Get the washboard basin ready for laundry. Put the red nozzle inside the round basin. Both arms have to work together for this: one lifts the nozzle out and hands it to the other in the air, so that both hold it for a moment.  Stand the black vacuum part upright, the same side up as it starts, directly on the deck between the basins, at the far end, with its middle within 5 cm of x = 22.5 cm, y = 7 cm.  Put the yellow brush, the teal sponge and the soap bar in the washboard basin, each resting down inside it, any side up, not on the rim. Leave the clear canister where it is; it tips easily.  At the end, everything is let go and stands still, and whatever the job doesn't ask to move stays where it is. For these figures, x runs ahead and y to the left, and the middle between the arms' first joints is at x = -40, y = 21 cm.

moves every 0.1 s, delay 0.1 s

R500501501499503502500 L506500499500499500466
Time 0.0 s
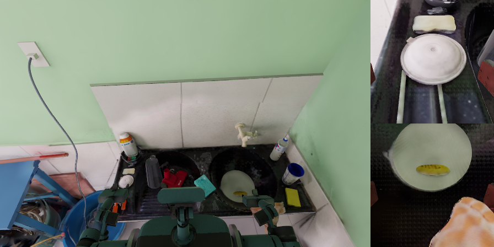C547 R595791359496583556600504502086e612786272 L387781373499561579600498503086e385789263

R502502503498505503500 L514500498500499500466
R502504506496509505500e510499517 L526501497501498500480
R503505507494513507500e508499523 L535501495501497500495
R505507509492517510500 L546501493501496500500
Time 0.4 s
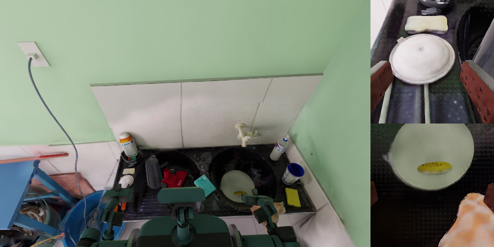C547 R595793360496586551599511488086e610786277 L396781373495560580600499507055e395790263

R504509511491521513500 L554500493501495500500
R503510512490522514500 L559501494501495500500
R502510512490523514500 L558502495502495500500
R503509512490523514500 L557505502502495501500
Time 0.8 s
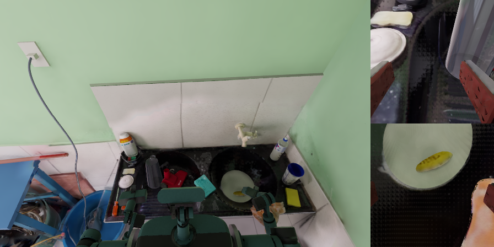C547 R596798364494592538584525453086e603787289 L420782371488558581599500514054e416788260

R503509512490523514500 L554508509501495502500e545486497
R503510512489523514500 L552510518501494503500e546485506
R502510512489523514500 L551513524501494503500
R503509513490523514500 L548514526501494503500
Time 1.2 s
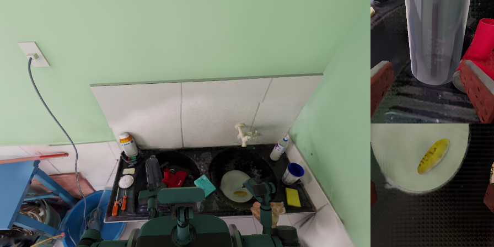C547 R597803369486596526556529422086e595786300 L443788379479556580597504522054e432783263

R502510512490523514500 L547512527501494503500
R502510512490523514500 L540509523501496503500
R502511511490523515500 L533506519501496502500
R501511511490523515500 L522503513501497501500e518488514
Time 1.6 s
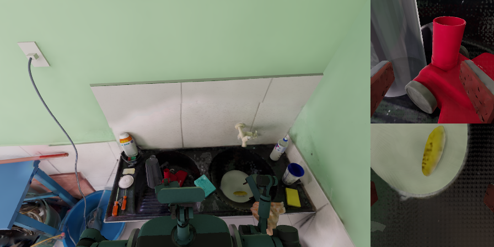C547 R597808373473595517518523404086e590784309 L459794389470554579595509530054e442779273

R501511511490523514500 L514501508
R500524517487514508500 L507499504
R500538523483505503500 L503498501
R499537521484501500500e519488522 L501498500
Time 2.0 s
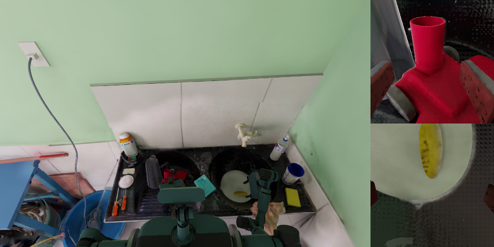C547 R596820380464593504495502400086e590781316 L462795391469553579595509531054e445776276

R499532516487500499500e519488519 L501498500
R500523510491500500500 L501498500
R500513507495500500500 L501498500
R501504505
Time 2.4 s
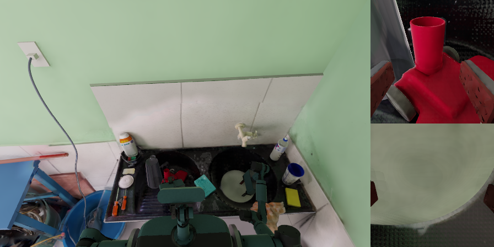C547 R594831384465593491494488401086e594777323 L462794391469553579595509531054e445776276

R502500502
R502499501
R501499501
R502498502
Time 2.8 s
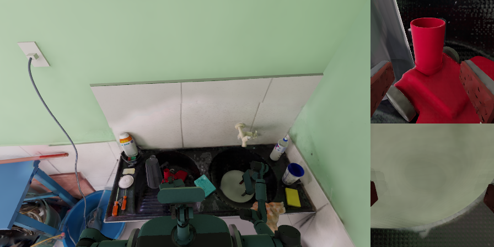C547 R595831385465593490494487401086e594777324 L462794391469553579595509531054e445776276

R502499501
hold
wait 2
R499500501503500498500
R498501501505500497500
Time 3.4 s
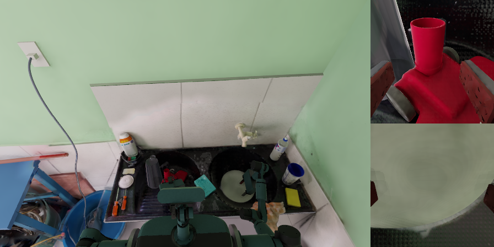C547 R596830386467594493493490401086e593778322 L462794391469553579595509531054e445776276

R496503501509499495500
R496504502513499493500
R495505501514499493500e493516466
R495504501514499493500e495515465
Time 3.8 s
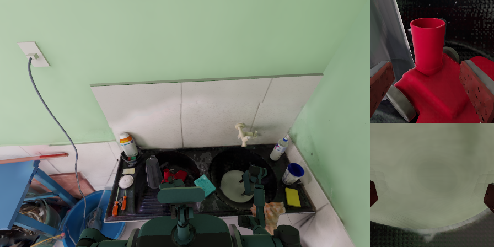C547 R594831387475596509494508400086e590782313 L462794391469553579595509531054e445776276

R496504501514499492500
R496504501514499492500
R496505501512499493500
R496505501511499494500
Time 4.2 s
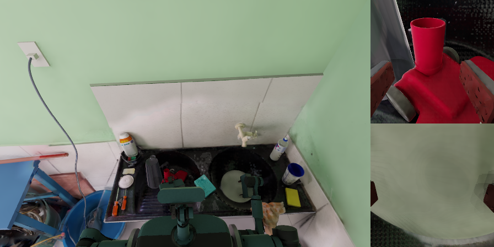C547 R593833388483595527497527404086e588787301 L462794391469553579595509531054e445776276

R497510505506500497500
R498515508
R499511514
R500506517
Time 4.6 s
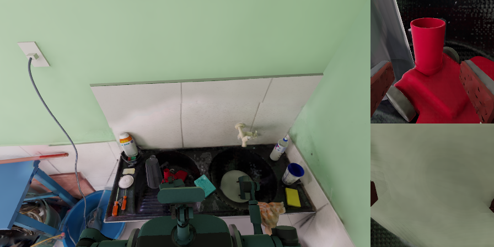C547 R591838391486593533499533406086e586787297 L462794391469553579595509531054e445776276

R501504519
R501503520
R500502520
R500502518
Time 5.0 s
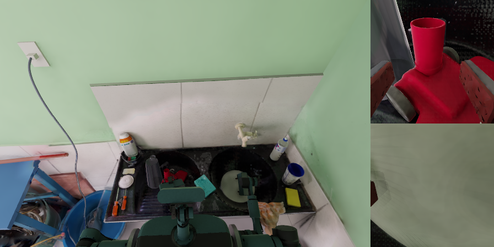C547 R591839398487593533499533406086e586786303 L462794391469553579595509531054e445776276

R500501516
R500500516
R501500515
R501500513
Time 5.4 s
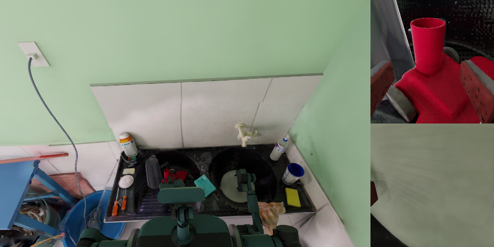C547 R590840405487593533499533406086e587784309 L462794391469553579595509531054e445776276

R500500507
hold
hold
hold
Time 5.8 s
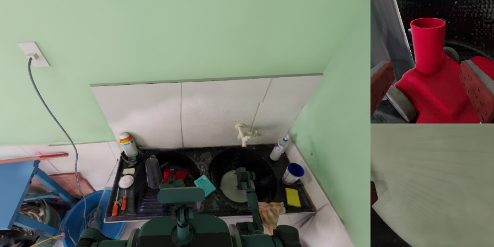C547 R590840407487593533499534406086e588783312 L462794391469553579595509531054e445776277

R500500503499499503500 L499504506
R500501505498498505500 L497508511
R501501507497498506500 L494512519
R501501507496498508500 L492516525
R501500506496498507500 L493513522
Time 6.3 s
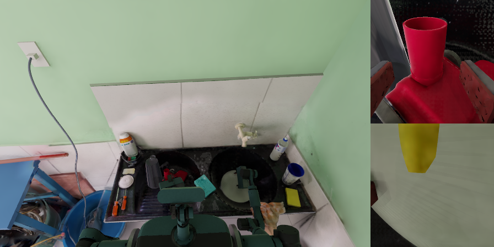C547 R590841409479593529499530405086e590781316 L460798397469553579595508531054e445776280

R501500504496499505500 L495509516
R501501502496499505500e514493511 L497506512
R501501502496498505500e516492511 L497505510
R501501502496499504500 L498503505
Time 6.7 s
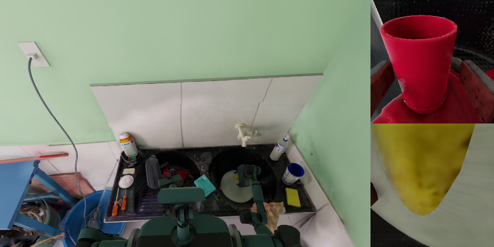C547 R591841411469593522499522403086e595777323 L458803404469553579595508531054e443776285

R500500502497499504500
hold
hold
hold
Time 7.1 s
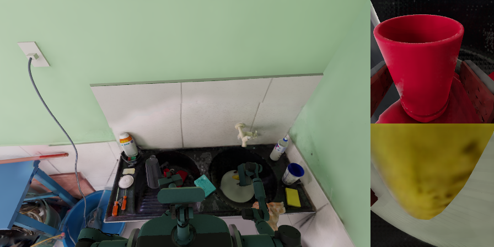C547 R590841411466592519499520402086e597775326 L458803404469553579595508531054e443777286

hold
R505500498 L500500500500500501460
R510500496 L500500500500500501460
R513500498 L500500500500500500462
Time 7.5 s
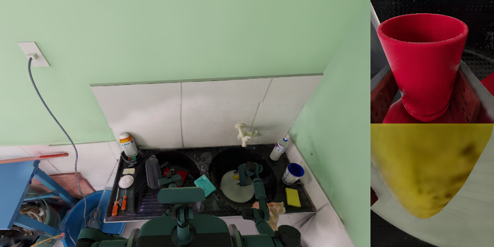C547 R592841411466592519499520402086e598775326 L458803404469553579595509531039e443777286

R512500500 L500500500500500500462
R507500500 L500500500500500501462
R502500500e506500499
hold
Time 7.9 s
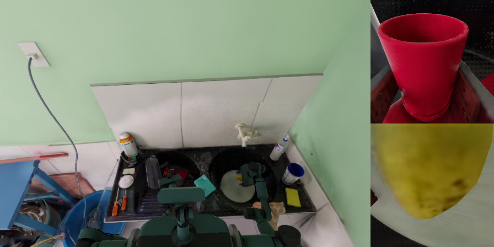C547 R595841411466592519499520402086e600775326 L458803404469553579595509531039e443776286

hold
hold
hold
R500500500500500500460
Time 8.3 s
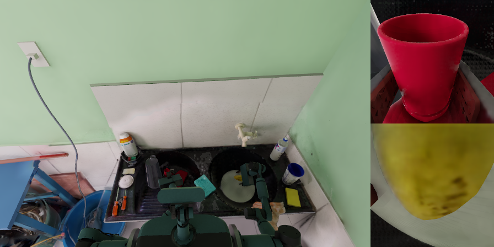C547 R595841411466592519499520402086e601774326 L458803404469553579595509531039e443776286

R500500500500500500460
R500500500500500500460
R500500500500500500460
R500500500500500500460
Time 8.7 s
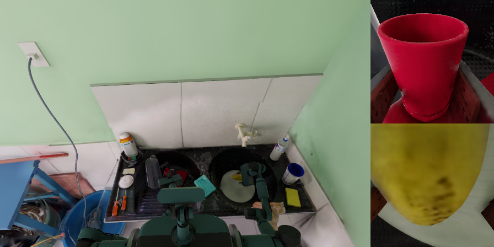C547 R595841411466592519499520402068e601774326 L458803404469553579595509531039e443776286

R501500500500500500460
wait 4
R500494498 L502493500
R500488496 L504487500
R499478493 L507481500
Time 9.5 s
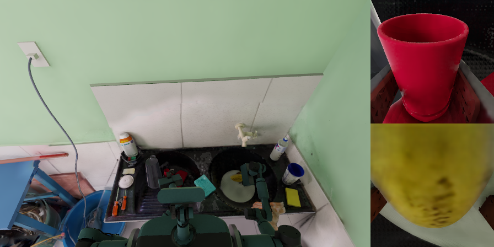C547 R596838410466592519499520402068e601775325 L458801404469553578595510531039e444776286

R499471490 L509477499
R495468489499503501490 L512471497500504499490
R491467488499505503490e502504492 L514468495500507499490
R482459484498508506490e499505491 L516464492501509499490
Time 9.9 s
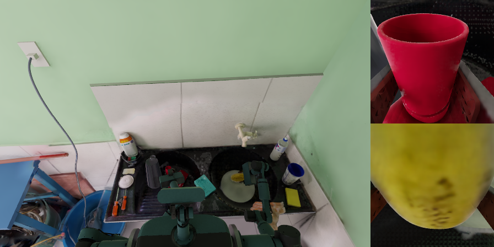C547 R594826406465592520495519402068e600776323 L462791404472553580596510527039e447774286

R477454480497511507490 L516461491500511500490e501500500
R474451479497513508490 L511457489500517500490e495505498
R473449479497513509490 L507453488500524499490
R472449479497512509490 L501451484500528498490
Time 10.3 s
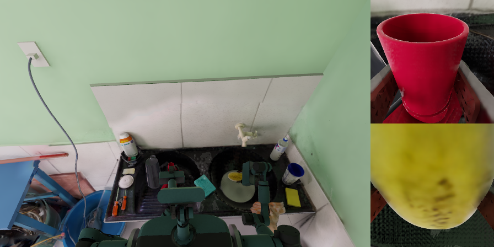C547 R584804396458588522474511404068e595778321 L468771399495554584599511500039e447774286

R472448479497513508490 L497448483500530498490
R468451483497513508490e480495508 L488449481501528499490
R463455486497512509490e479493508 L480448480501525499490
R457465492499510505490 L471452479500522499490
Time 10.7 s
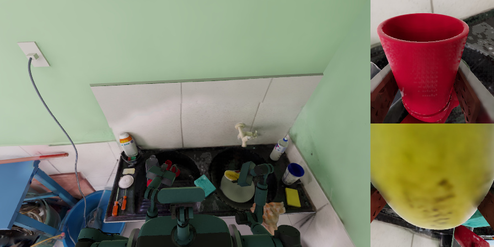C547 R573786389453584525455502410068e586777322 L465753392526555580592510463039e447772292

R453475499500509502490 L466455479500521499490
R444484505500508501490 L469459482501518498490e497467560
R440491510500509500490 L474464485502515498490e489469557
R438494512500509500490 L480476490502511500490
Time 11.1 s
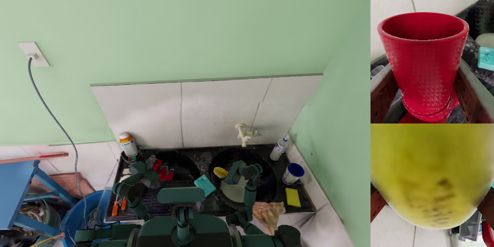C547 R551776389454583532443500418068e572774323 L452736382549554568578508438039e449760313

R438495512500509500490e468493492 L488481494502507500490
R439495513501509500490e470491492 L495491497501503500490
R440495513501509500490 L499496500
R439495512500509500490 Le493504503
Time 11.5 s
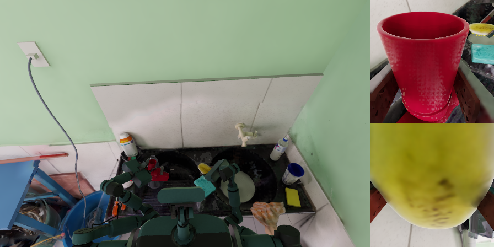C547 R522774394460583539430500429068e556769318 L447730380555553564572508431039e446753323

R438495512500509500490 Le492505503
R443503513500509500490
R447511513500508500490
R459526511498506498490
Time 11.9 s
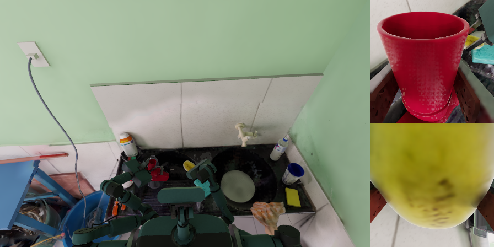C547 R498776399466583544420499439067e545764316 L447730380555553564572509431039e444754323

R469537510497505497490
R479547510496506497490
R486554509495506497490
R491546507496504497490
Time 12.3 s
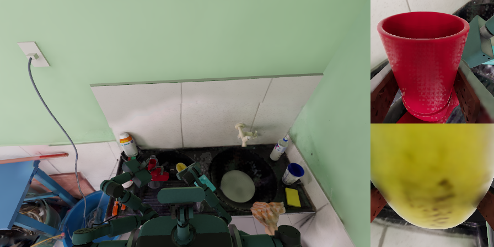C547 R488795402473587541416500446067e543762315 L447730380555553564572508431039e444754323

R494537506497503498490 Le494503502
R496526505498503499490 Le494503503
R498519503
R499516502
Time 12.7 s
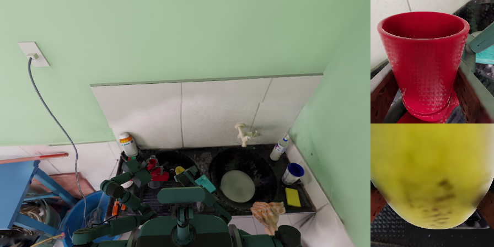C547 R485807404476589540414500449067e543761316 L447730380555553565572509432039e443755324

R499516501
R499516501
R500516501
R500514501
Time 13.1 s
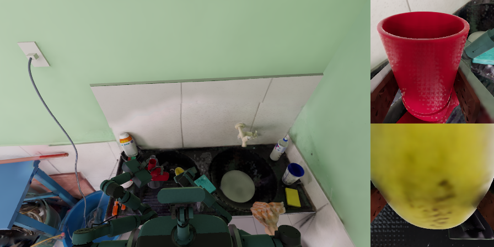C547 R485813405476588540414500449067e543762316 L447730380555553565572509431039e443755324

R499513502
R500507501
hold
hold
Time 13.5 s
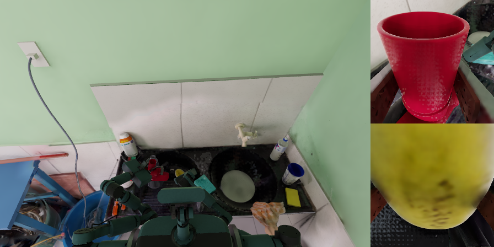C547 R485817405476589539414499449067e543762316 L447730380555553565572509431039e443755324

hold
hold
R500500500500500500514
R500500500500500500512
R500500500500500500507
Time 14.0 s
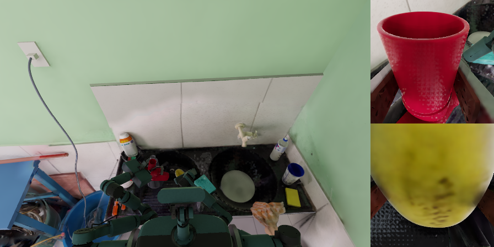C547 R485817405476589540414499449081e543762316 L447730380555553565572509431039e443755324

hold
hold
hold
hold
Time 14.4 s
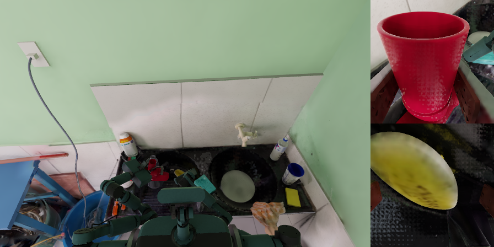C547 R485817405476589540414499449079e543762316 L447730380555553565572509431039e443755324

R501493498
R502487496
R504476492
R506467489
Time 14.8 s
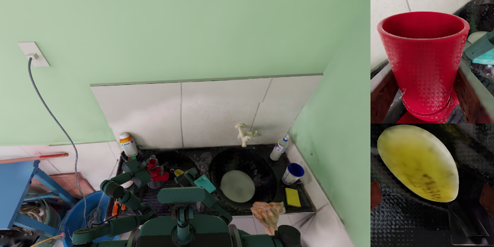C547 R487811404477589540413500450079e544764314 L447730380555553565572509431039e443755324

R513462484505495500500
R519459480509490501500
R525459474512485501500
R530457472515482501500
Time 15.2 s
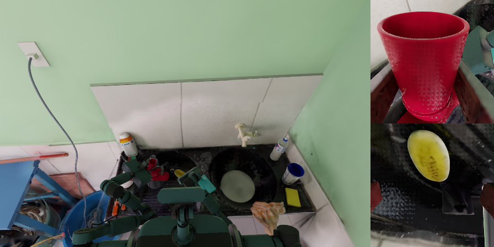C547 R494793396469583547422506438079e546769306 L447730380555553565572509431039e443755323

R532457470515482502500 L507501498501503501490
R532457470515481502500 L513501496503505501490
R528454471516481501500 L526502492507510502490
R525452471516481501500 L537504489509515503490
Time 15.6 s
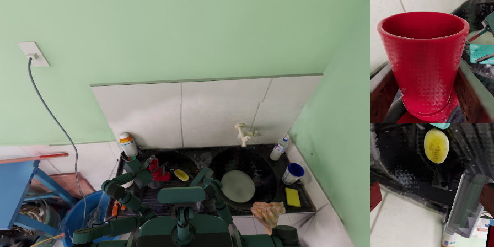C547 R507773384452570554442522421079e554777299 L453730379559551563566515426039e443758320

R516449471516481502500 L547509487511519503490e494525477
R508447471516481502500e501498510 L554513487513522504490e489529474
R498445473516481502500e493492516 L549518490513523504490
R491445474515481502500 L542519494513522504490
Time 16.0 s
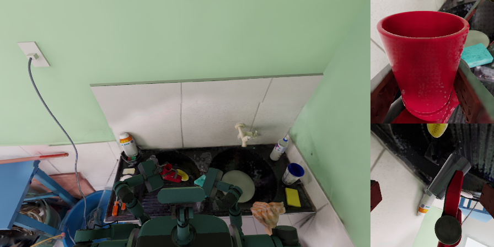C547 R511752371435556552466540415079e557777302 L475734375574544550538533414039e440767312

R490454478513484501500 L539522497513521504490
R491462483512487501500 L538524498513521503490
R493474488508491501500 L533522499512519503490
R496483492505495500500e490491508 L529520499510517503490
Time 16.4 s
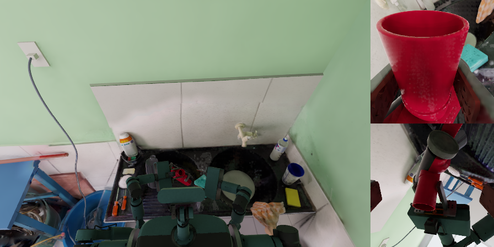C547 R508735364424546546481553417079e554773310 L491744374585541534509552415039e435773308

R498492497502498500500e492494502 L520514500507511502490
R499498499 L512508500504507501490e490503505
L506504500502504501490e493501504
hold
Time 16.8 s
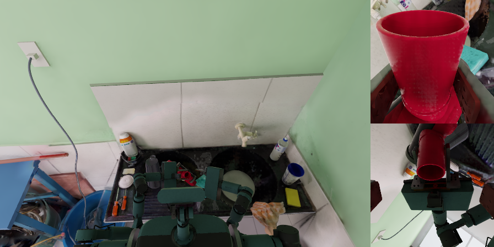C547 R507733362423545546483555418079e552771311 L497749375587542526497557418039e431775308

hold
hold
hold
R495504504500500500477
R490508508501500500477
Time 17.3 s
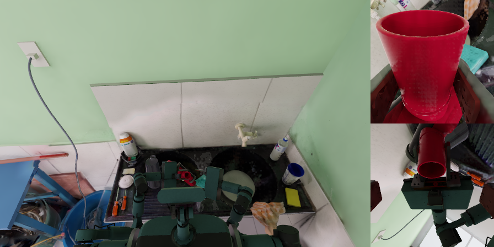C547 R507733363423544546483555418066e552772310 L497749375587542526497557418039e430775309

R482514514500500499490
R477518518
R481515515
R486511510501500500500e497503489
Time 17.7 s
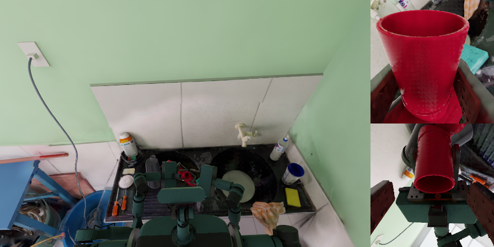C547 R498739369423545546483555418058e553774306 L497749375587541526497557418039e430775309

R489507507e496501491
R491506505
R495503503
hold
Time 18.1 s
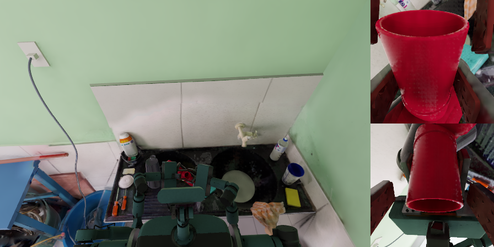C547 R495742372424545546483556419058e553775304 L497749375587541526497557418039e430775309

hold
hold
R500500500500500500460
R500500500500500500460
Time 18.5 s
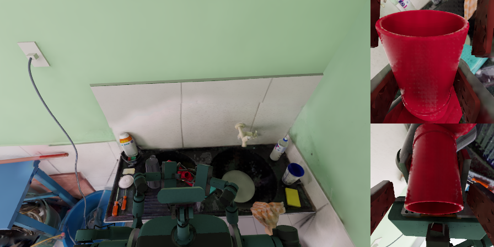C547 R495742372424545546483556419043e553775303 L497748375587541526497557418039e430775309

R500500500500500500460
R500499500500501500462
R500500500500501500462
R500500500500500500462
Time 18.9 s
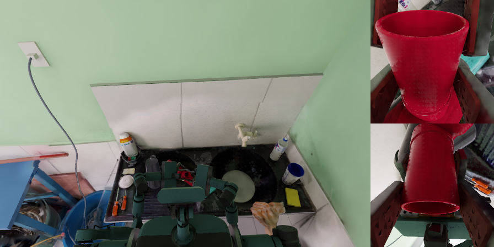C547 R495742372424545547483556419039e553775303 L497748375587541526497558418039e430775309

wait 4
L500500500500500500514
L500500500500500500512
L500500499500500500509
hold
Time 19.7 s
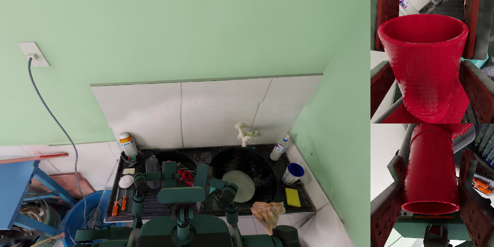C547 R495743371424545546483555418039e553775303 L497748375587541526497558418052e430775309

hold
hold
L494497498
L488495496
L482492493
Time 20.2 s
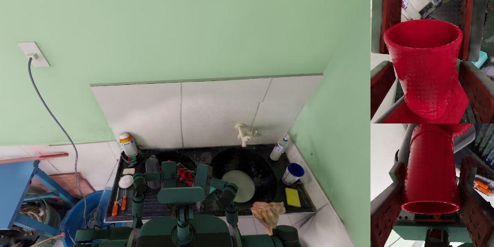C547 R495743371424545546483555418039e553775303 L495747373588541526497558419052e430775309

L477490491
L478494493500499502500
L479498495501499503500
R500494500497501502490 L484504497502498509500
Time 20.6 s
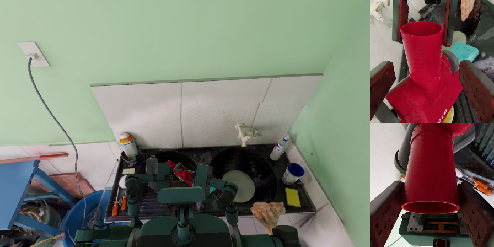C547 R495743371424545546483555418039e552774303 L487744370587542526496558419052e428774311

R499488499494502504490 L488509499502497515500
R501482499492502506490 L490510500503497518500
R504478499490503508490 L491511501504497518500
R507484500488504509490 L492511502504497517500
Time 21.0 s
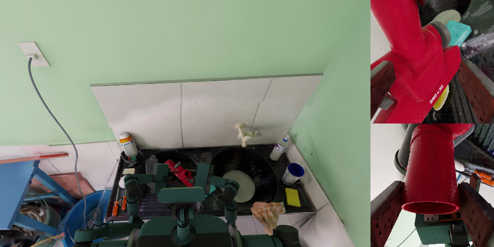C547 R495737371423545544477545414039e548771306 L481748370575559531487558420052e425772317

R509491502486504510490 L492512502503497517500
R513496504481505513490 L491512502503497517500
R515498504478507516490 L491511502503497518500
R517499505477507517490 L492511503503497518500
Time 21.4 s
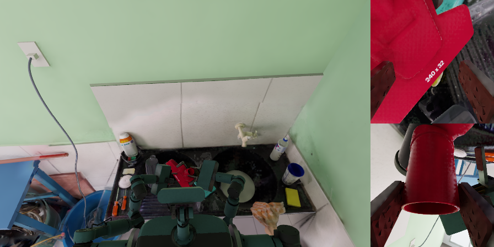C547 R501734373418542539463512408039e543766310 L477754370553577537474555421052e423768324

R517499505476507517490 L493511504503497517500
R517499505476508517490 L492513507503497517500
R517499504476507517490e510504509 L491514509503497517500
R518499504476507517490e515508509 L490520519504496520500
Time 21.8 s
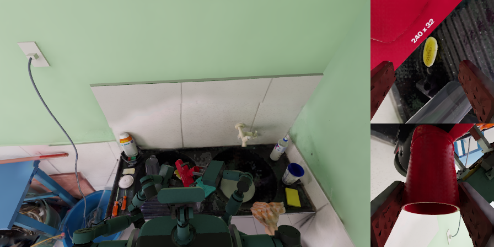C547 R508733375412534533455467417039e542764313 L474759373530586541464550421052e423763330

R520500505477508516490 L489526528504496522500
R536501508485508509490 L489527534504496523500
R551502510494507502490e538510526 L490525536504496523500e507489506
R560502511497507498490e552513529 L491523536504496522500e514490502
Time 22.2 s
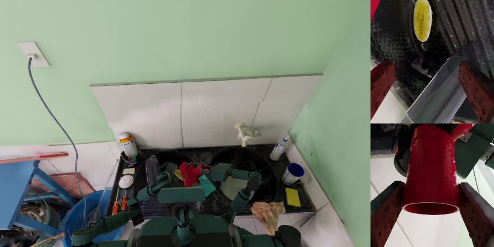C547 R523734379412530536453443433039e551766319 L468771386496589546453539421052e422758335

R563503511498507497490 L493524535504496522500
R562503510498507497490 L493523535504496522500
R563503510498507497490e571512514 L492523536504496522500
R564504510498507496490e575510507 L492523534504496522500e529485495
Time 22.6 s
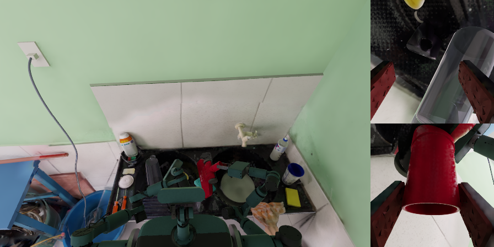C547 R549735384417535544444444439039e574770329 L464782401465581548447525419052e429751336

R564504510498508496490 L491523533504496522500e536482490
R564504510498508497490 L493523523503497514500
R563503510498507497490e564499493 L492519518502499508500
R559510509498507497490e557502485 L490521515501500505500
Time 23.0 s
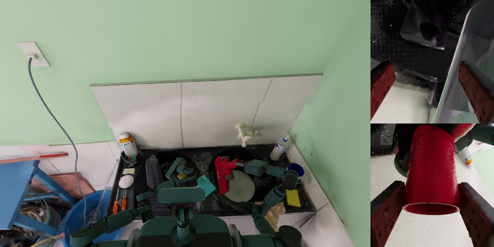C547 R575737389424541551435446447039e598772330 L460792412445568548446515417052e438746335

R555517509498507497490 L489522513501500504500e508500494
R541531507498506500490 L491517509e509501492
R530541506499506503490e513522459 L494513504500499501500
R518553505499506505490e502528449 L497507503
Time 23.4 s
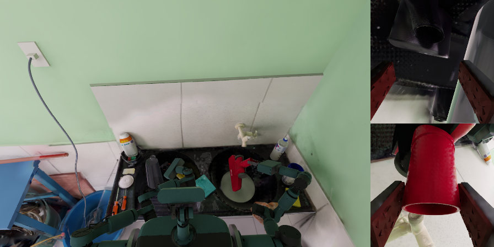C547 R593748393429541557430445453039e610776320 L456799416442565549446514417052e441744334

R511561504500506505490
R506563504499506506490
R506563504499507505490 Le503504495
R506558503500506505490 Le503504495
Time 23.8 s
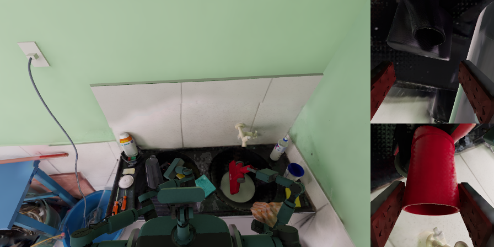C547 R598775396433537564430442459039e606785303 L455799417442565549446514417052e442744334

R505554501499505505490
R508542499499503503490
R511530498
R519519496498500495490
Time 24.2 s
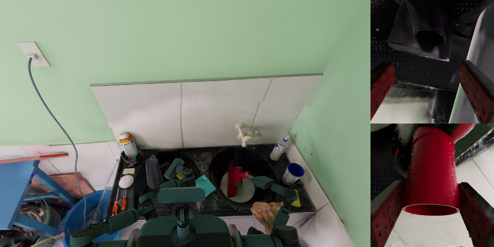C547 R601793395434535566430439462039e602788296 L456800416442565549446514417052e442744333

R525512494497500490490
R522508495497500486490
R518505496496500484490
R514505497496500484490
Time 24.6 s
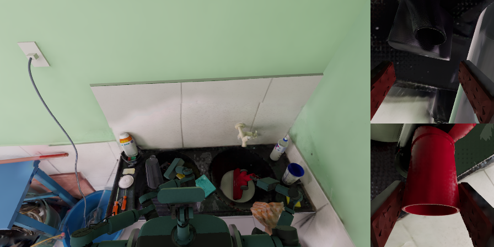C547 R610797394442549565420452464039e607787295 L456800416442565549446514417052e443744333

R513507497497500485490
R510508498497500486490
R509509498496500486490
R505513499497501487490
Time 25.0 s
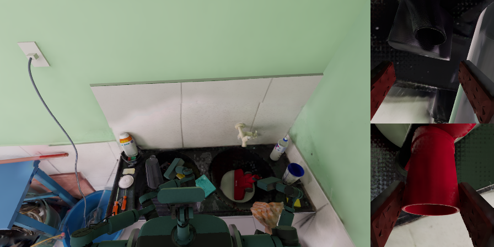C547 R614800393454564562411469466039e610787293 L456800416442565549446514417052e443744333

R502516500497501487490
R498516500498500490490
R496515500498500493490
R494515501498500495490
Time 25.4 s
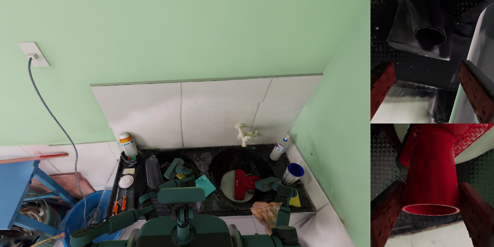C547 R615807393466572561407484467039e608787291 L456800416442565549446514417052e443744333

R493514502499500495490
R494513501499500496490
R494512500499500497490 Le502503496
R496506500 Le502503496
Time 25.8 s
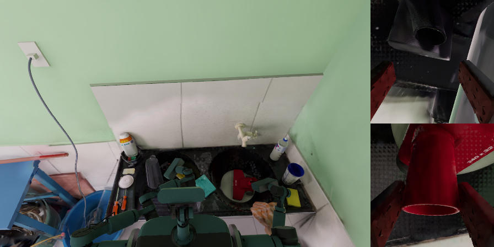C547 R613812393471575560406489467039e606788290 L455800417442565549446514417052e443744333

R498502500
hold
hold
hold
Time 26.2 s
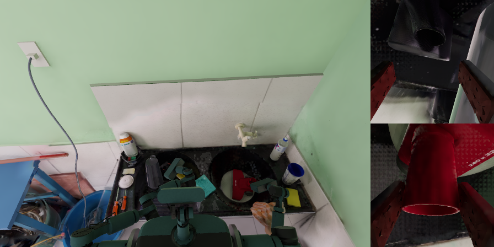C547 R612813393471575559406489467039e605788289 L456800416442566549446514417052e443744332

hold
hold
R500500500500500500520 L500507501500501500500
R500500500500500500520 L500514502501502500500
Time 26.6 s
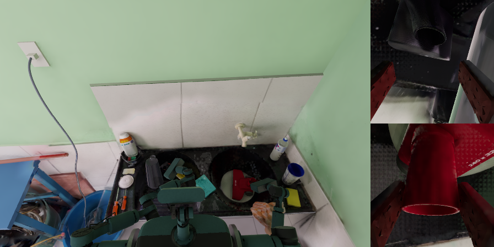C547 R612813393471575560406489467041e605788289 L456800416442565549446514417052e443744332

R501493497500500500516 L500522503502502500500
R503487494 L500527505502502500500
R504477491 L498520505
R506470488 L497511505
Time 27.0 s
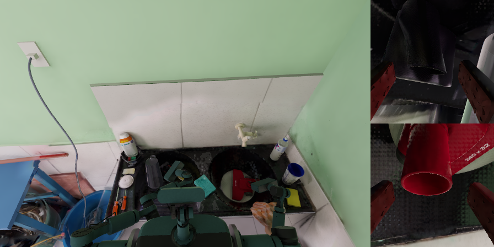C547 R613807391470574560406489467058e607788290 L455811418444565551444515419052e445743332

R506463484 L495509505
R506458481 L495506505e501494503
R506458481 L497502503e499499502
R506460482e512494517 L499501501
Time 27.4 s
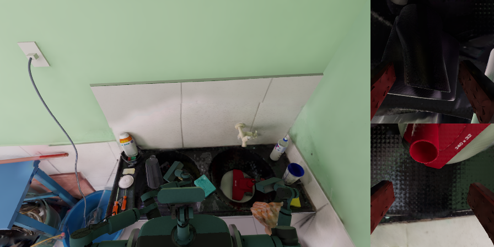C547 R615790384470575560406489467058e612786293 L454813419444565552443516419052e446739333

R504473487e507495515
R503482492
R502491497
R501499499
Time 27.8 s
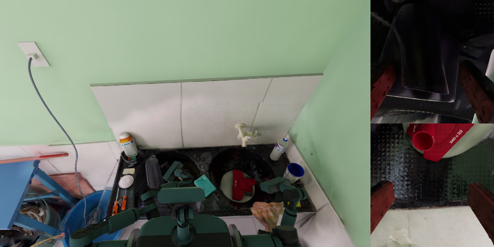C547 R616781380470574560406489467058e615785297 L453813420444564552443516419052e446738334

hold
hold
L500500500500500500460
L500500500500500500460
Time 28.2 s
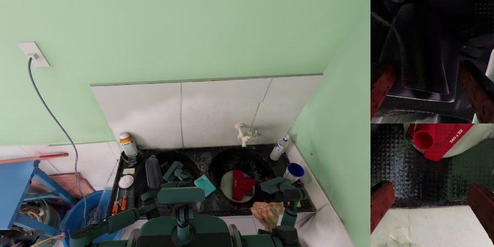C547 R616781380470574560406489467058e615785297 L453813420444564552443516419038e446738334

L500500500500500500463
L500500500500500500463
L500500500500500500463
hold
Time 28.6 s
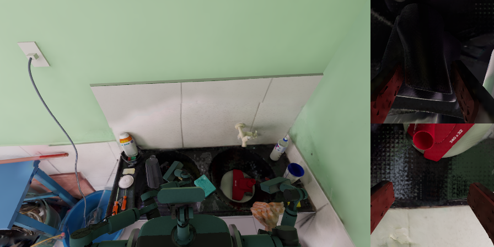C547 R616781380470574560406489467058e615785297 L453813420444564552443516419038e446739334

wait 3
L503494500
L506487501500501500490
L511477502500503500490e489518498
L513470502e491516498
L513470501501507500490
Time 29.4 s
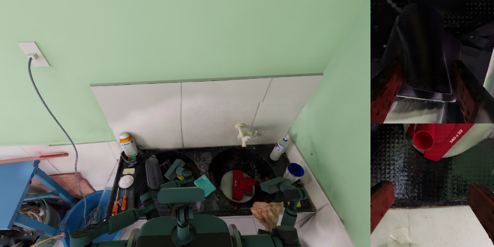C547 R616781380470574560406489467058e615785297 L457805420445565553441516420038e443744333

L518466503501514500490e483531493
L524463503500521499490
L529458503500528500490
L533465504501528500490
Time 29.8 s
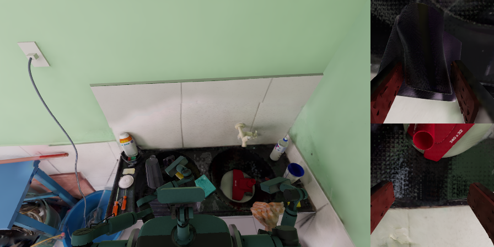C547 R616781380470574560406489467058e615785297 L469787423465565568419516444038e437753331

L538474503500526499490e496509495
L547482504500528499490e502505494
L555489504500530499490
L558495504500531500490
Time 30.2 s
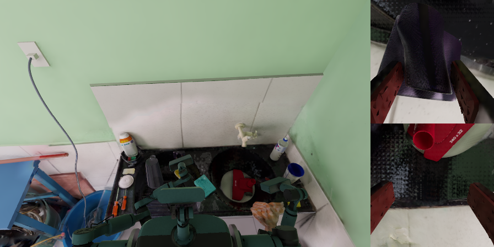C547 R616781380470574560406489467058e615785297 L489780425497565576403516482038e434756330

L559495505500531500490
L553496504500528499490e506490504
L547496504501525499490e508489503
L538503503500518499490
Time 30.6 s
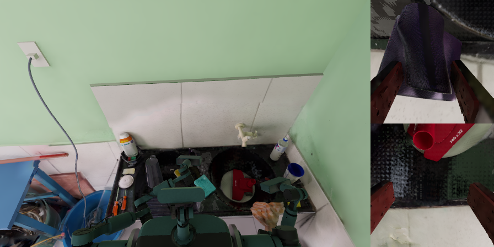C547 R616781380470574560406489467058e615785297 L511779428529565571404516525038e435752332

L530507504500513499490
L522511504500509500490
L518512503500507500490
L511510502500504500490
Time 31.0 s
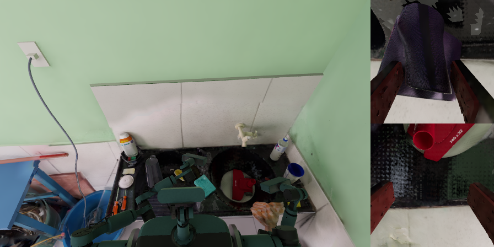C547 R616781380470574560406489467058e615785297 L521784429539565565409516539038e437748334

L504508501
L501504500e504504495
Le503504495
hold
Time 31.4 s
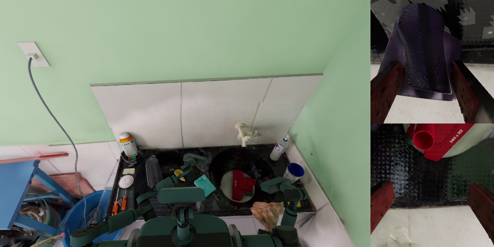C547 R616781380470574560406489467058e615785297 L522785430541564565410516540038e439747334

hold
hold
L500500500500500500514
L500500500500500500513
L500500500500500500510
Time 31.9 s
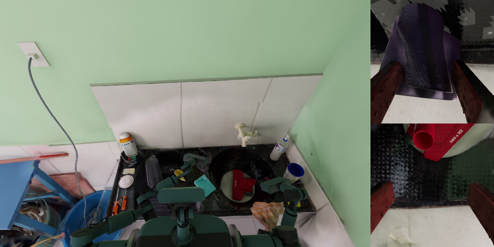C547 R616781380470574560406489467058e615785297 L522785430540564565410516540052e439747333

hold
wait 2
L497496496
L495491492
L490487486
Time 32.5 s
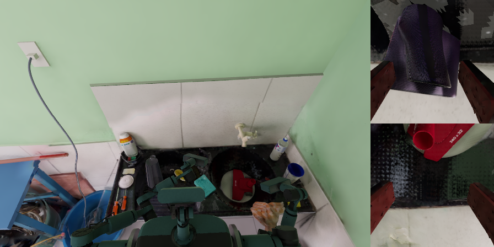C547 R616781380470574560406489467058e615785297 L522783429541564565410517540052e438749333

L486484481
L485490477495498493500
L485496476491496487500
L482501471487494481500
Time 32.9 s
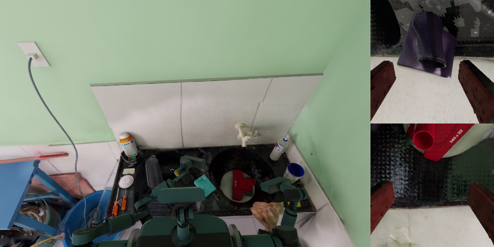C547 R616781380470574560406489467058e615785297 L517777420544564563411524538052e434758328

L479503466484493477500
L477507464483493477500
L478505464483493477500
L479506463482493476500
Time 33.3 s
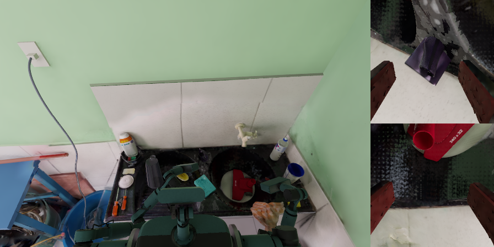C547 R616781380470574560406489467058e615785297 L509777406559559555422559521052e428772315

L479506463482493476500
L483510466484493479500
L488513469486494481500
L494519470489495485500
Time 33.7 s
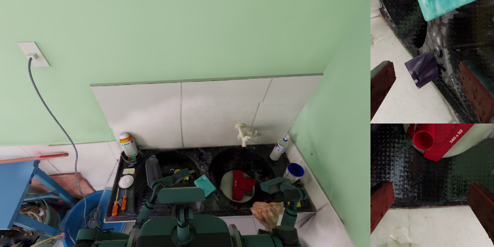C547 R616781380470574560406489467058e615785297 L502780391572548549446584497052e425782297

L498524470492496489500
L503527472493497491500e489509463
L506527476493497491500e489507468
L504521483495498493500
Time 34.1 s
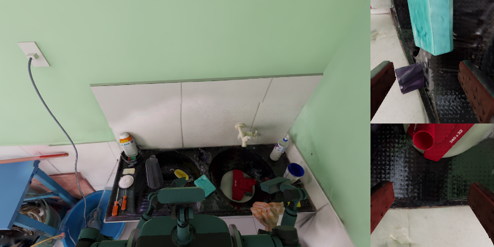C547 R616781380470574560406489467058e615785297 L503791379578540549464592483051e423787280

L503514488497499496500
L501507495
L500502499
hold
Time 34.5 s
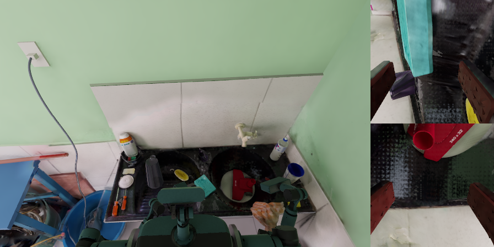C547 R616781380470574560406489467058e615785297 L504794376579538548467593480051e422787275

hold
L505501503
L511503506
L517504509
L521504512
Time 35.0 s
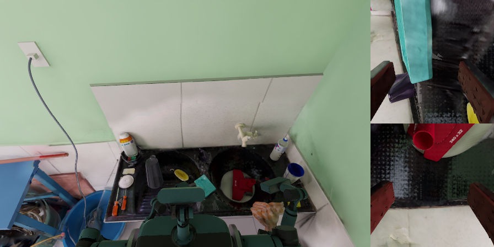C547 R616781380470574560406489467058e615785297 L508796377579538548467592480051e424787277

L520502511
L516500510
L512499507
L509499506
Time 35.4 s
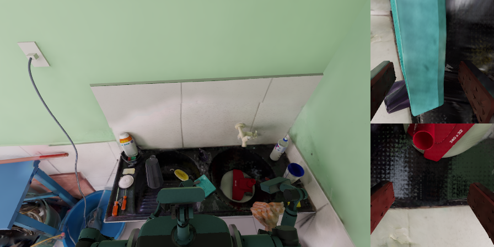C547 R616781380470574560406489467058e615785297 L515797382579538548467592480051e428785281

L505500503
hold
hold
hold
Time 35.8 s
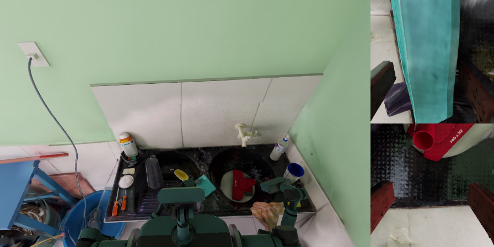C547 R616781380470574560406489467058e615785297 L516797382579538548467592480051e429784282

L500500500500500500460
L500499500500500499460
L500499500500500500464
L500501500500500500477
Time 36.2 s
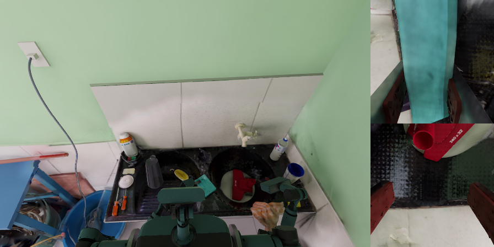C547 R616781380470574560406489467058e615785297 L516796383579537549468593481024e429784282

L500501500500500500478
L500500500500500500478
L500500500500500500478
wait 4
L499493500
L499486499
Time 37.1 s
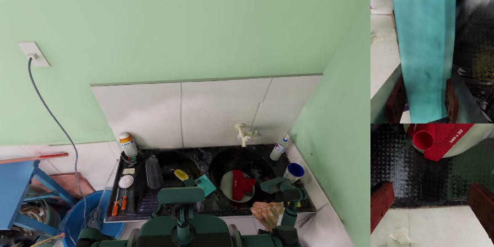C547 R616781380470574560406489467058e615785297 L516795383579537549468593481022e430784282

L498477499
L496470499500500500482
L486474499498499500484
L476481499496498500485
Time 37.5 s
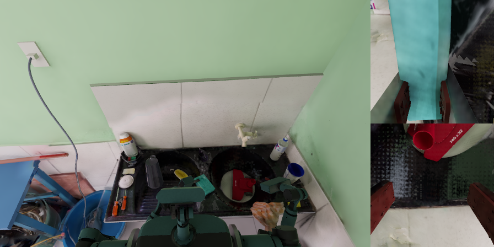C547 R616781380470574560406489467058e615785297 L513785382579539548468592479016e431783282

L460492498493496502485
L448499497491494503485
L441503497490493503490e474510502
L439503497490494502490e470510506
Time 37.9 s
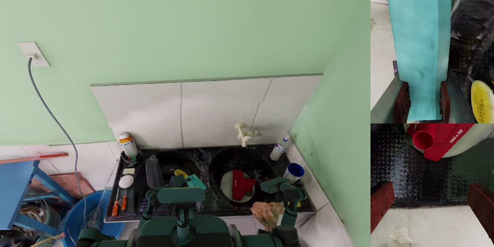C547 R616781380470574560406489467058e615785297 L492784380573547549467587464016e427785282

L446508498491495502490
L457512499492495502490
L467518500492495502490
L474523501491494502490
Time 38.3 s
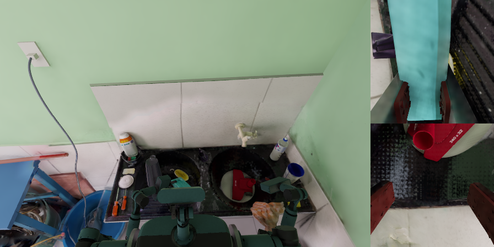C547 R616781380470574560406489467058e615785297 L473789379568555548468581451016e419787282

L479526501491495502490
L481527502492495502490e487503499
L487521501495496501490e488503498
L494514500497498501490
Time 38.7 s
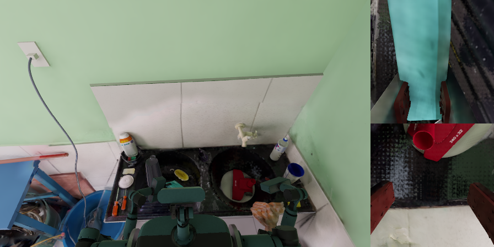C547 R616781380470574560406489467058e615785297 L465799379564562546470574440016e416788281

L498512500
L499510500
L500505500
hold
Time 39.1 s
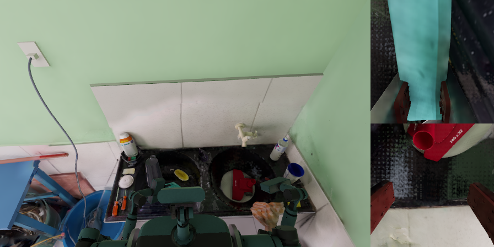C547 R616781380470574560406489467058e615785297 L464804379563564545470573438016e414789280

hold
hold
L500500500501500499540
L500500500500500500540
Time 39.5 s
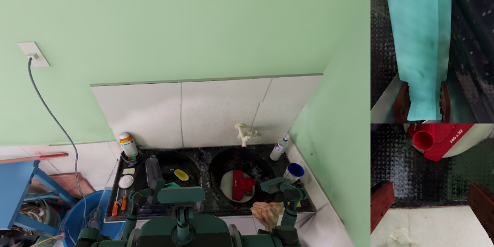C547 R616781380470574560406489467058e615785297 L464803379563563545471573439025e414789280

L500500500500500500530
L500499501500500500512
hold
hold
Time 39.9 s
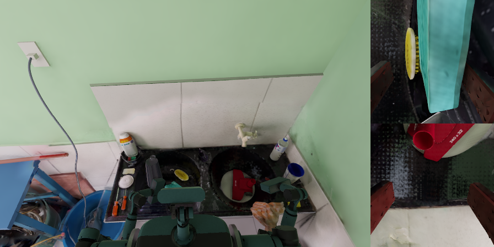C547 R616781380470574560406489467058e615785297 L464804379563564545470573438055e414789280

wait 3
L495498497
L491495494
L484491490
L479489487
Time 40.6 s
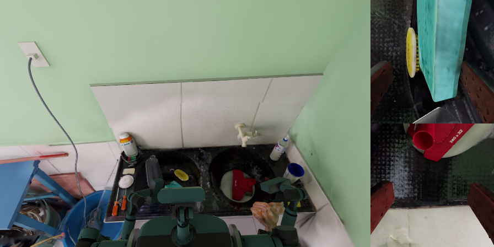C547 R616781380470574560406489467058e615785297 L460801377563563545470573439055e412789279

L475487489496499499500
L471484491492497499500
L462477492487494499500
L455472493484493499500
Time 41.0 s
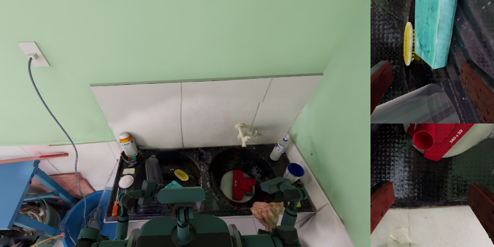C547 R616781380470574560406489467058e615785297 L450796372562567541474567431055e408789282

L450470497483493499500e475491548
L447470500483492499500e470487552
L445474508484493499500
L445477514484493498500
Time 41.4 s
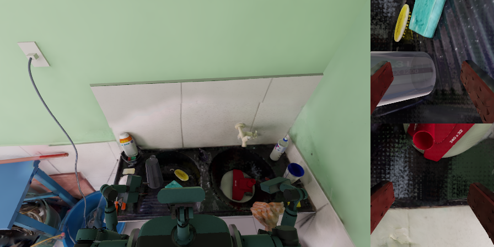C547 R616781380470574560406489467058e615785297 L428784370560574530485547413055e398784300

L445482521485493498500
L446486525485493499500
L447489528485493499500
L448491531485493499500
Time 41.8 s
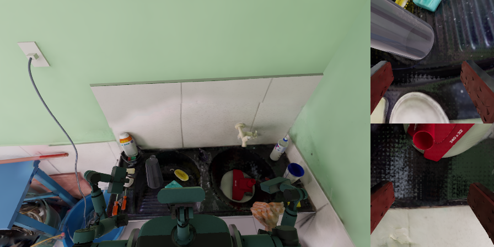C547 R616781380470574560406489467058e615785297 L402778379560578516498522402055e383772319

L456496531488495499500
L465500531492496499500e466470519
L470505531494497500500e469472514
L473508532495498500500
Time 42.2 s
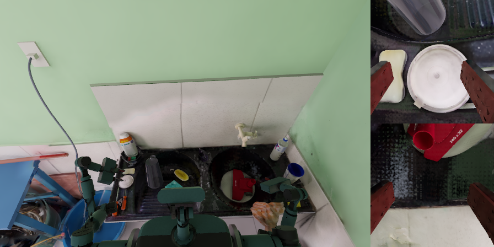C547 R616781380470574560406489467058e615785297 L385778391561579508505507400055e369759329

L478509531496498500500
L482510530497498500500
L487507522
L491503514498499500500e487481506
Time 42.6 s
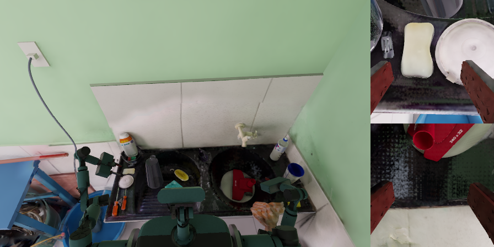C547 R616781380470574560406489467058e615785297 L377783403562579506506502400055e362748334

L496501507e490489502
L498499502
hold
hold
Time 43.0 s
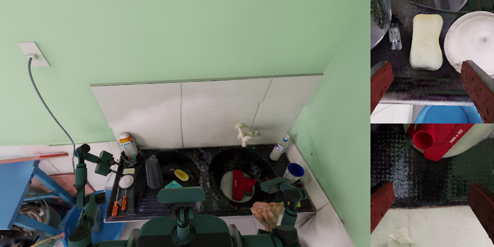C547 R616781380470574560406489467058e615785297 L376783404561579505507501400055e360745335

hold
L502506501
L504512502500501500500
L506518502500502500500
L507522503500503500500
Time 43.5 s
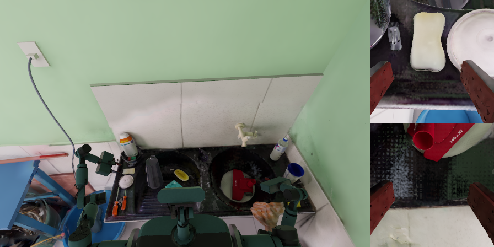C547 R616781380470574560406489467058e615785297 L377787405562579505506502400055e360745336

L505518502
L503514501e495502497
L503511500e494502496
L503511499
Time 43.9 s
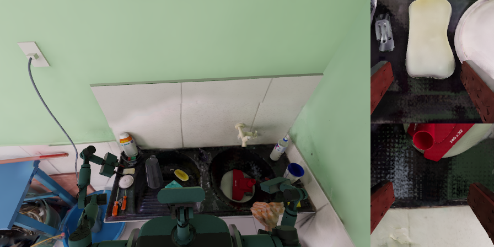C547 R616781380470574560406489467058e615785297 L380794406561579503503501400055e361746335

L505507500
L507503500
L504501500
hold
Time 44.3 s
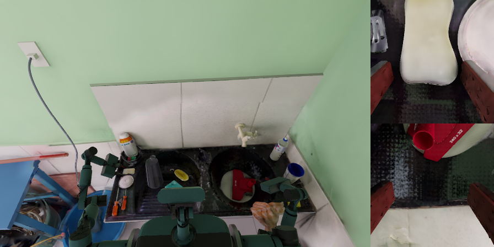C547 R616781380470574560406489467058e615785297 L381796406562579503504502400055e361747335

hold
hold
L500500500500500500460
L500500500500500500460
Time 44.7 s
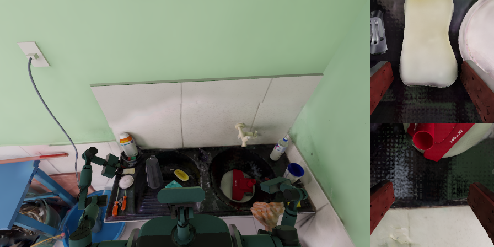C547 R616781380470574560406489467058e615785297 L381796406562579503504502400050e361747335

L500500500500500500460
L500500499500500500460
L500500500500500500460
hold
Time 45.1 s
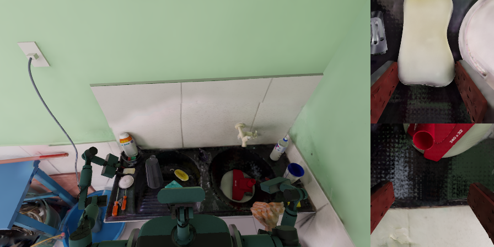C547 R616781380470574560406489467058e615785297 L381796406562579503504501400045e361747335

hold
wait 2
L497494499
L495487499
L494480498
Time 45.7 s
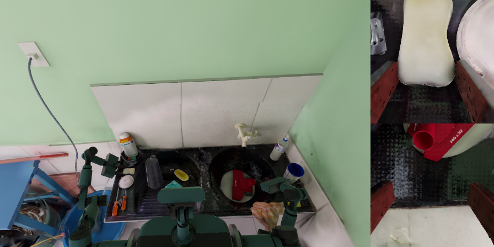C547 R616781380470574560406489467058e615785297 L381795405561579503503501400045e361747335

L493475496
L503480487500496502490
L512486478499492503490
L524493465498488505490e505544467
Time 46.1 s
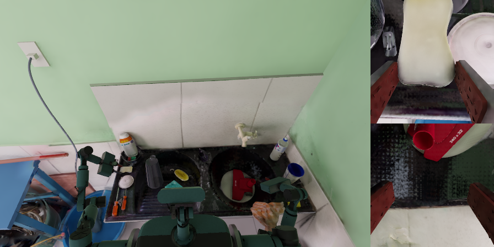C547 R616781380470574560406489467058e615785297 L380785402560580506508501400045e360750331

L531494457498483507490e512547463
L536496450497482508490
L538495450497482508490
L543495455498482508490
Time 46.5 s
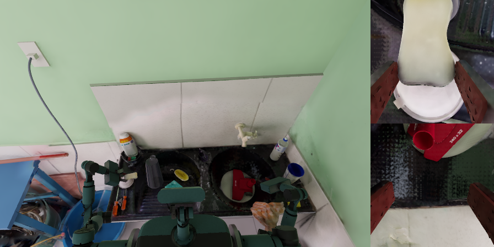C547 R616781380470574560406489467058e615785297 L397781382546587518537499407045e370769319

L547495460498481508490
L551495470498477505490
L553496480498473502490
L555497489499471500490
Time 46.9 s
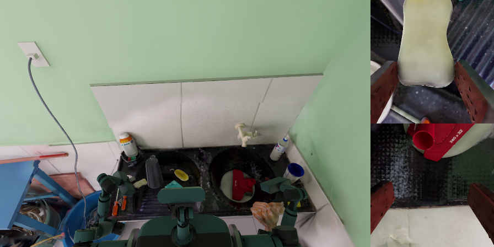C547 R616781380470574560406489467058e615785297 L415779370532591526564500423045e385777315

L557498495500470500490
L557499498499470501490
L557498499499470501490
L556497500499470501490
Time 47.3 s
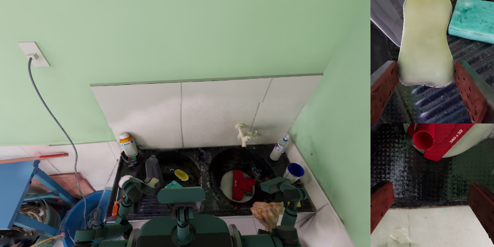C547 R616781380470574560406489467058e615785297 L439779369516592536592499461045e408778316

L557498500499470501490
L554501508499471500490
L550505515499472500490
L538509525502473499490
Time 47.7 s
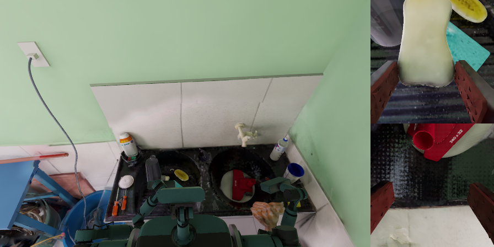C547 R616781380470574560406489467058e615785297 L464780373496593537599500511045e432771315

L528512532505474498490
L515516539507473497490e521486497
L506519545509472497490e517486501
L500520547509471497490
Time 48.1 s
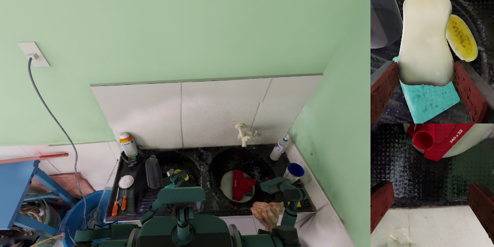C547 R616781380470574560406489467058e615785297 L471788390482589542586493551045e443763315

L498520546508471497490
L497518546509472497490
L497518545509473497490
L495519536506479497490
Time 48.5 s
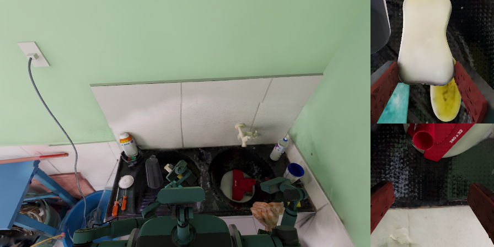C547 R616781380470574560406489467058e615785297 L469797409467585542555481581044e446753322

L493519527505486498490
L491524517503494500490
L489528510
L487531506
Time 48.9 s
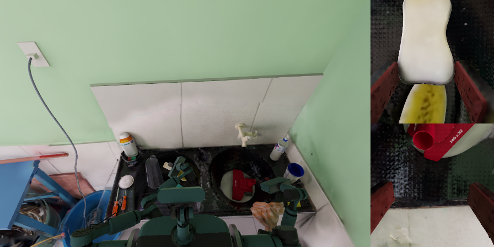C547 R616781380470574560406489467058e615785297 L466807417464583542545476586044e445745330

L488531505
L491525503
L494518502500500500461
L497513501500500500480
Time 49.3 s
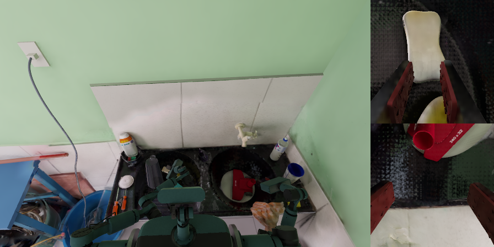C547 R616781380470574560406489467058e615785297 L461818418463583542545477586003e443745331

L499510500
L500500500
L500500500
L500503500
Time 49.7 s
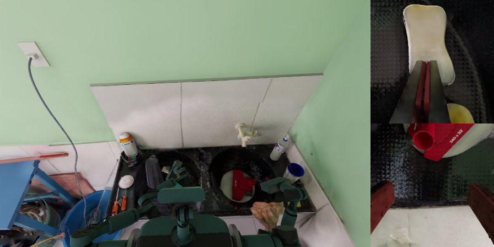C547 R616781380470574560406489467058e615785297 L461820418463583542545477586000e442745332

hold
hold
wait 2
L501494499500500500540
L502489498500500500540
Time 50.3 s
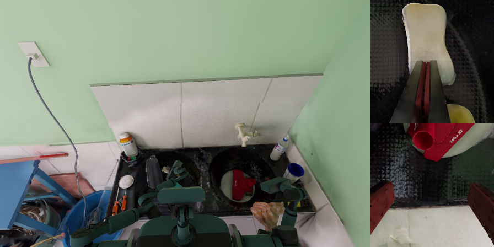C547 R616781380470574560406489467058e615785297 L461820418463583542545477586012e443745332

L504481495500500500540
L505473493500500500526
L507468489500500500508
L507465486
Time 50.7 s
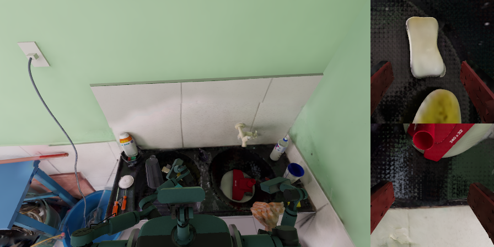C547 R616781380470574560406489467058e615785297 L463809416463583542545477586056e444749328

L508461481
L508459478
L507465480
L506471484
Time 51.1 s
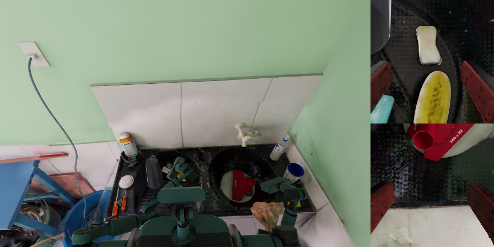C547 R616781380470574560406489467058e615785297 L467792408463583542545476586056e447751323

L504480489
L503487493e498499504
L501495497e496500505
hold
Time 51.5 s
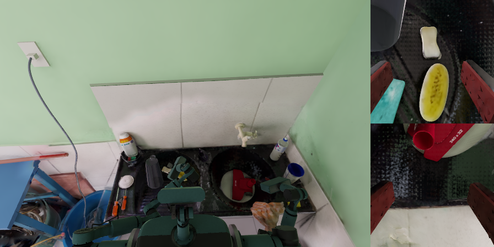C547 R616781380470574560406489467058e615785297 L468786405464583542546477586056e449751323

hold
hold
hold
hold
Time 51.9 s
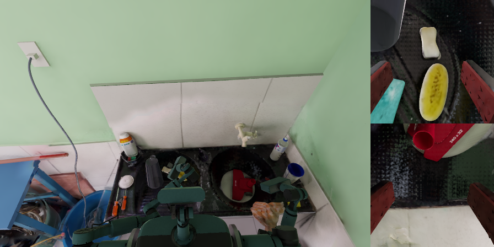C547 R616781380470574560406489467058e615785297 L468786405464583542546477586056e448751323

hold
hold
hold
hold
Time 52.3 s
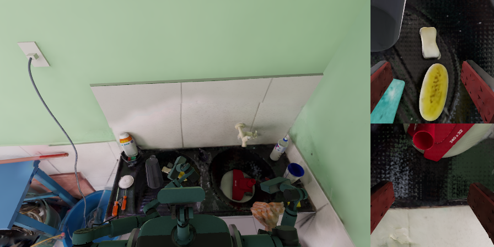C547 R616781380470574560406489467058e615785297 L468786405464583542546476586056e448751323

hold
hold
hold
hold
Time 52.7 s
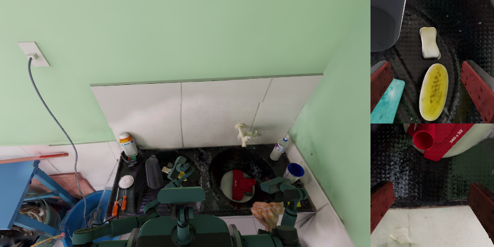C547 R616781380470574560406489467058e615785297 L468786405464583542546477586056e448751323

done
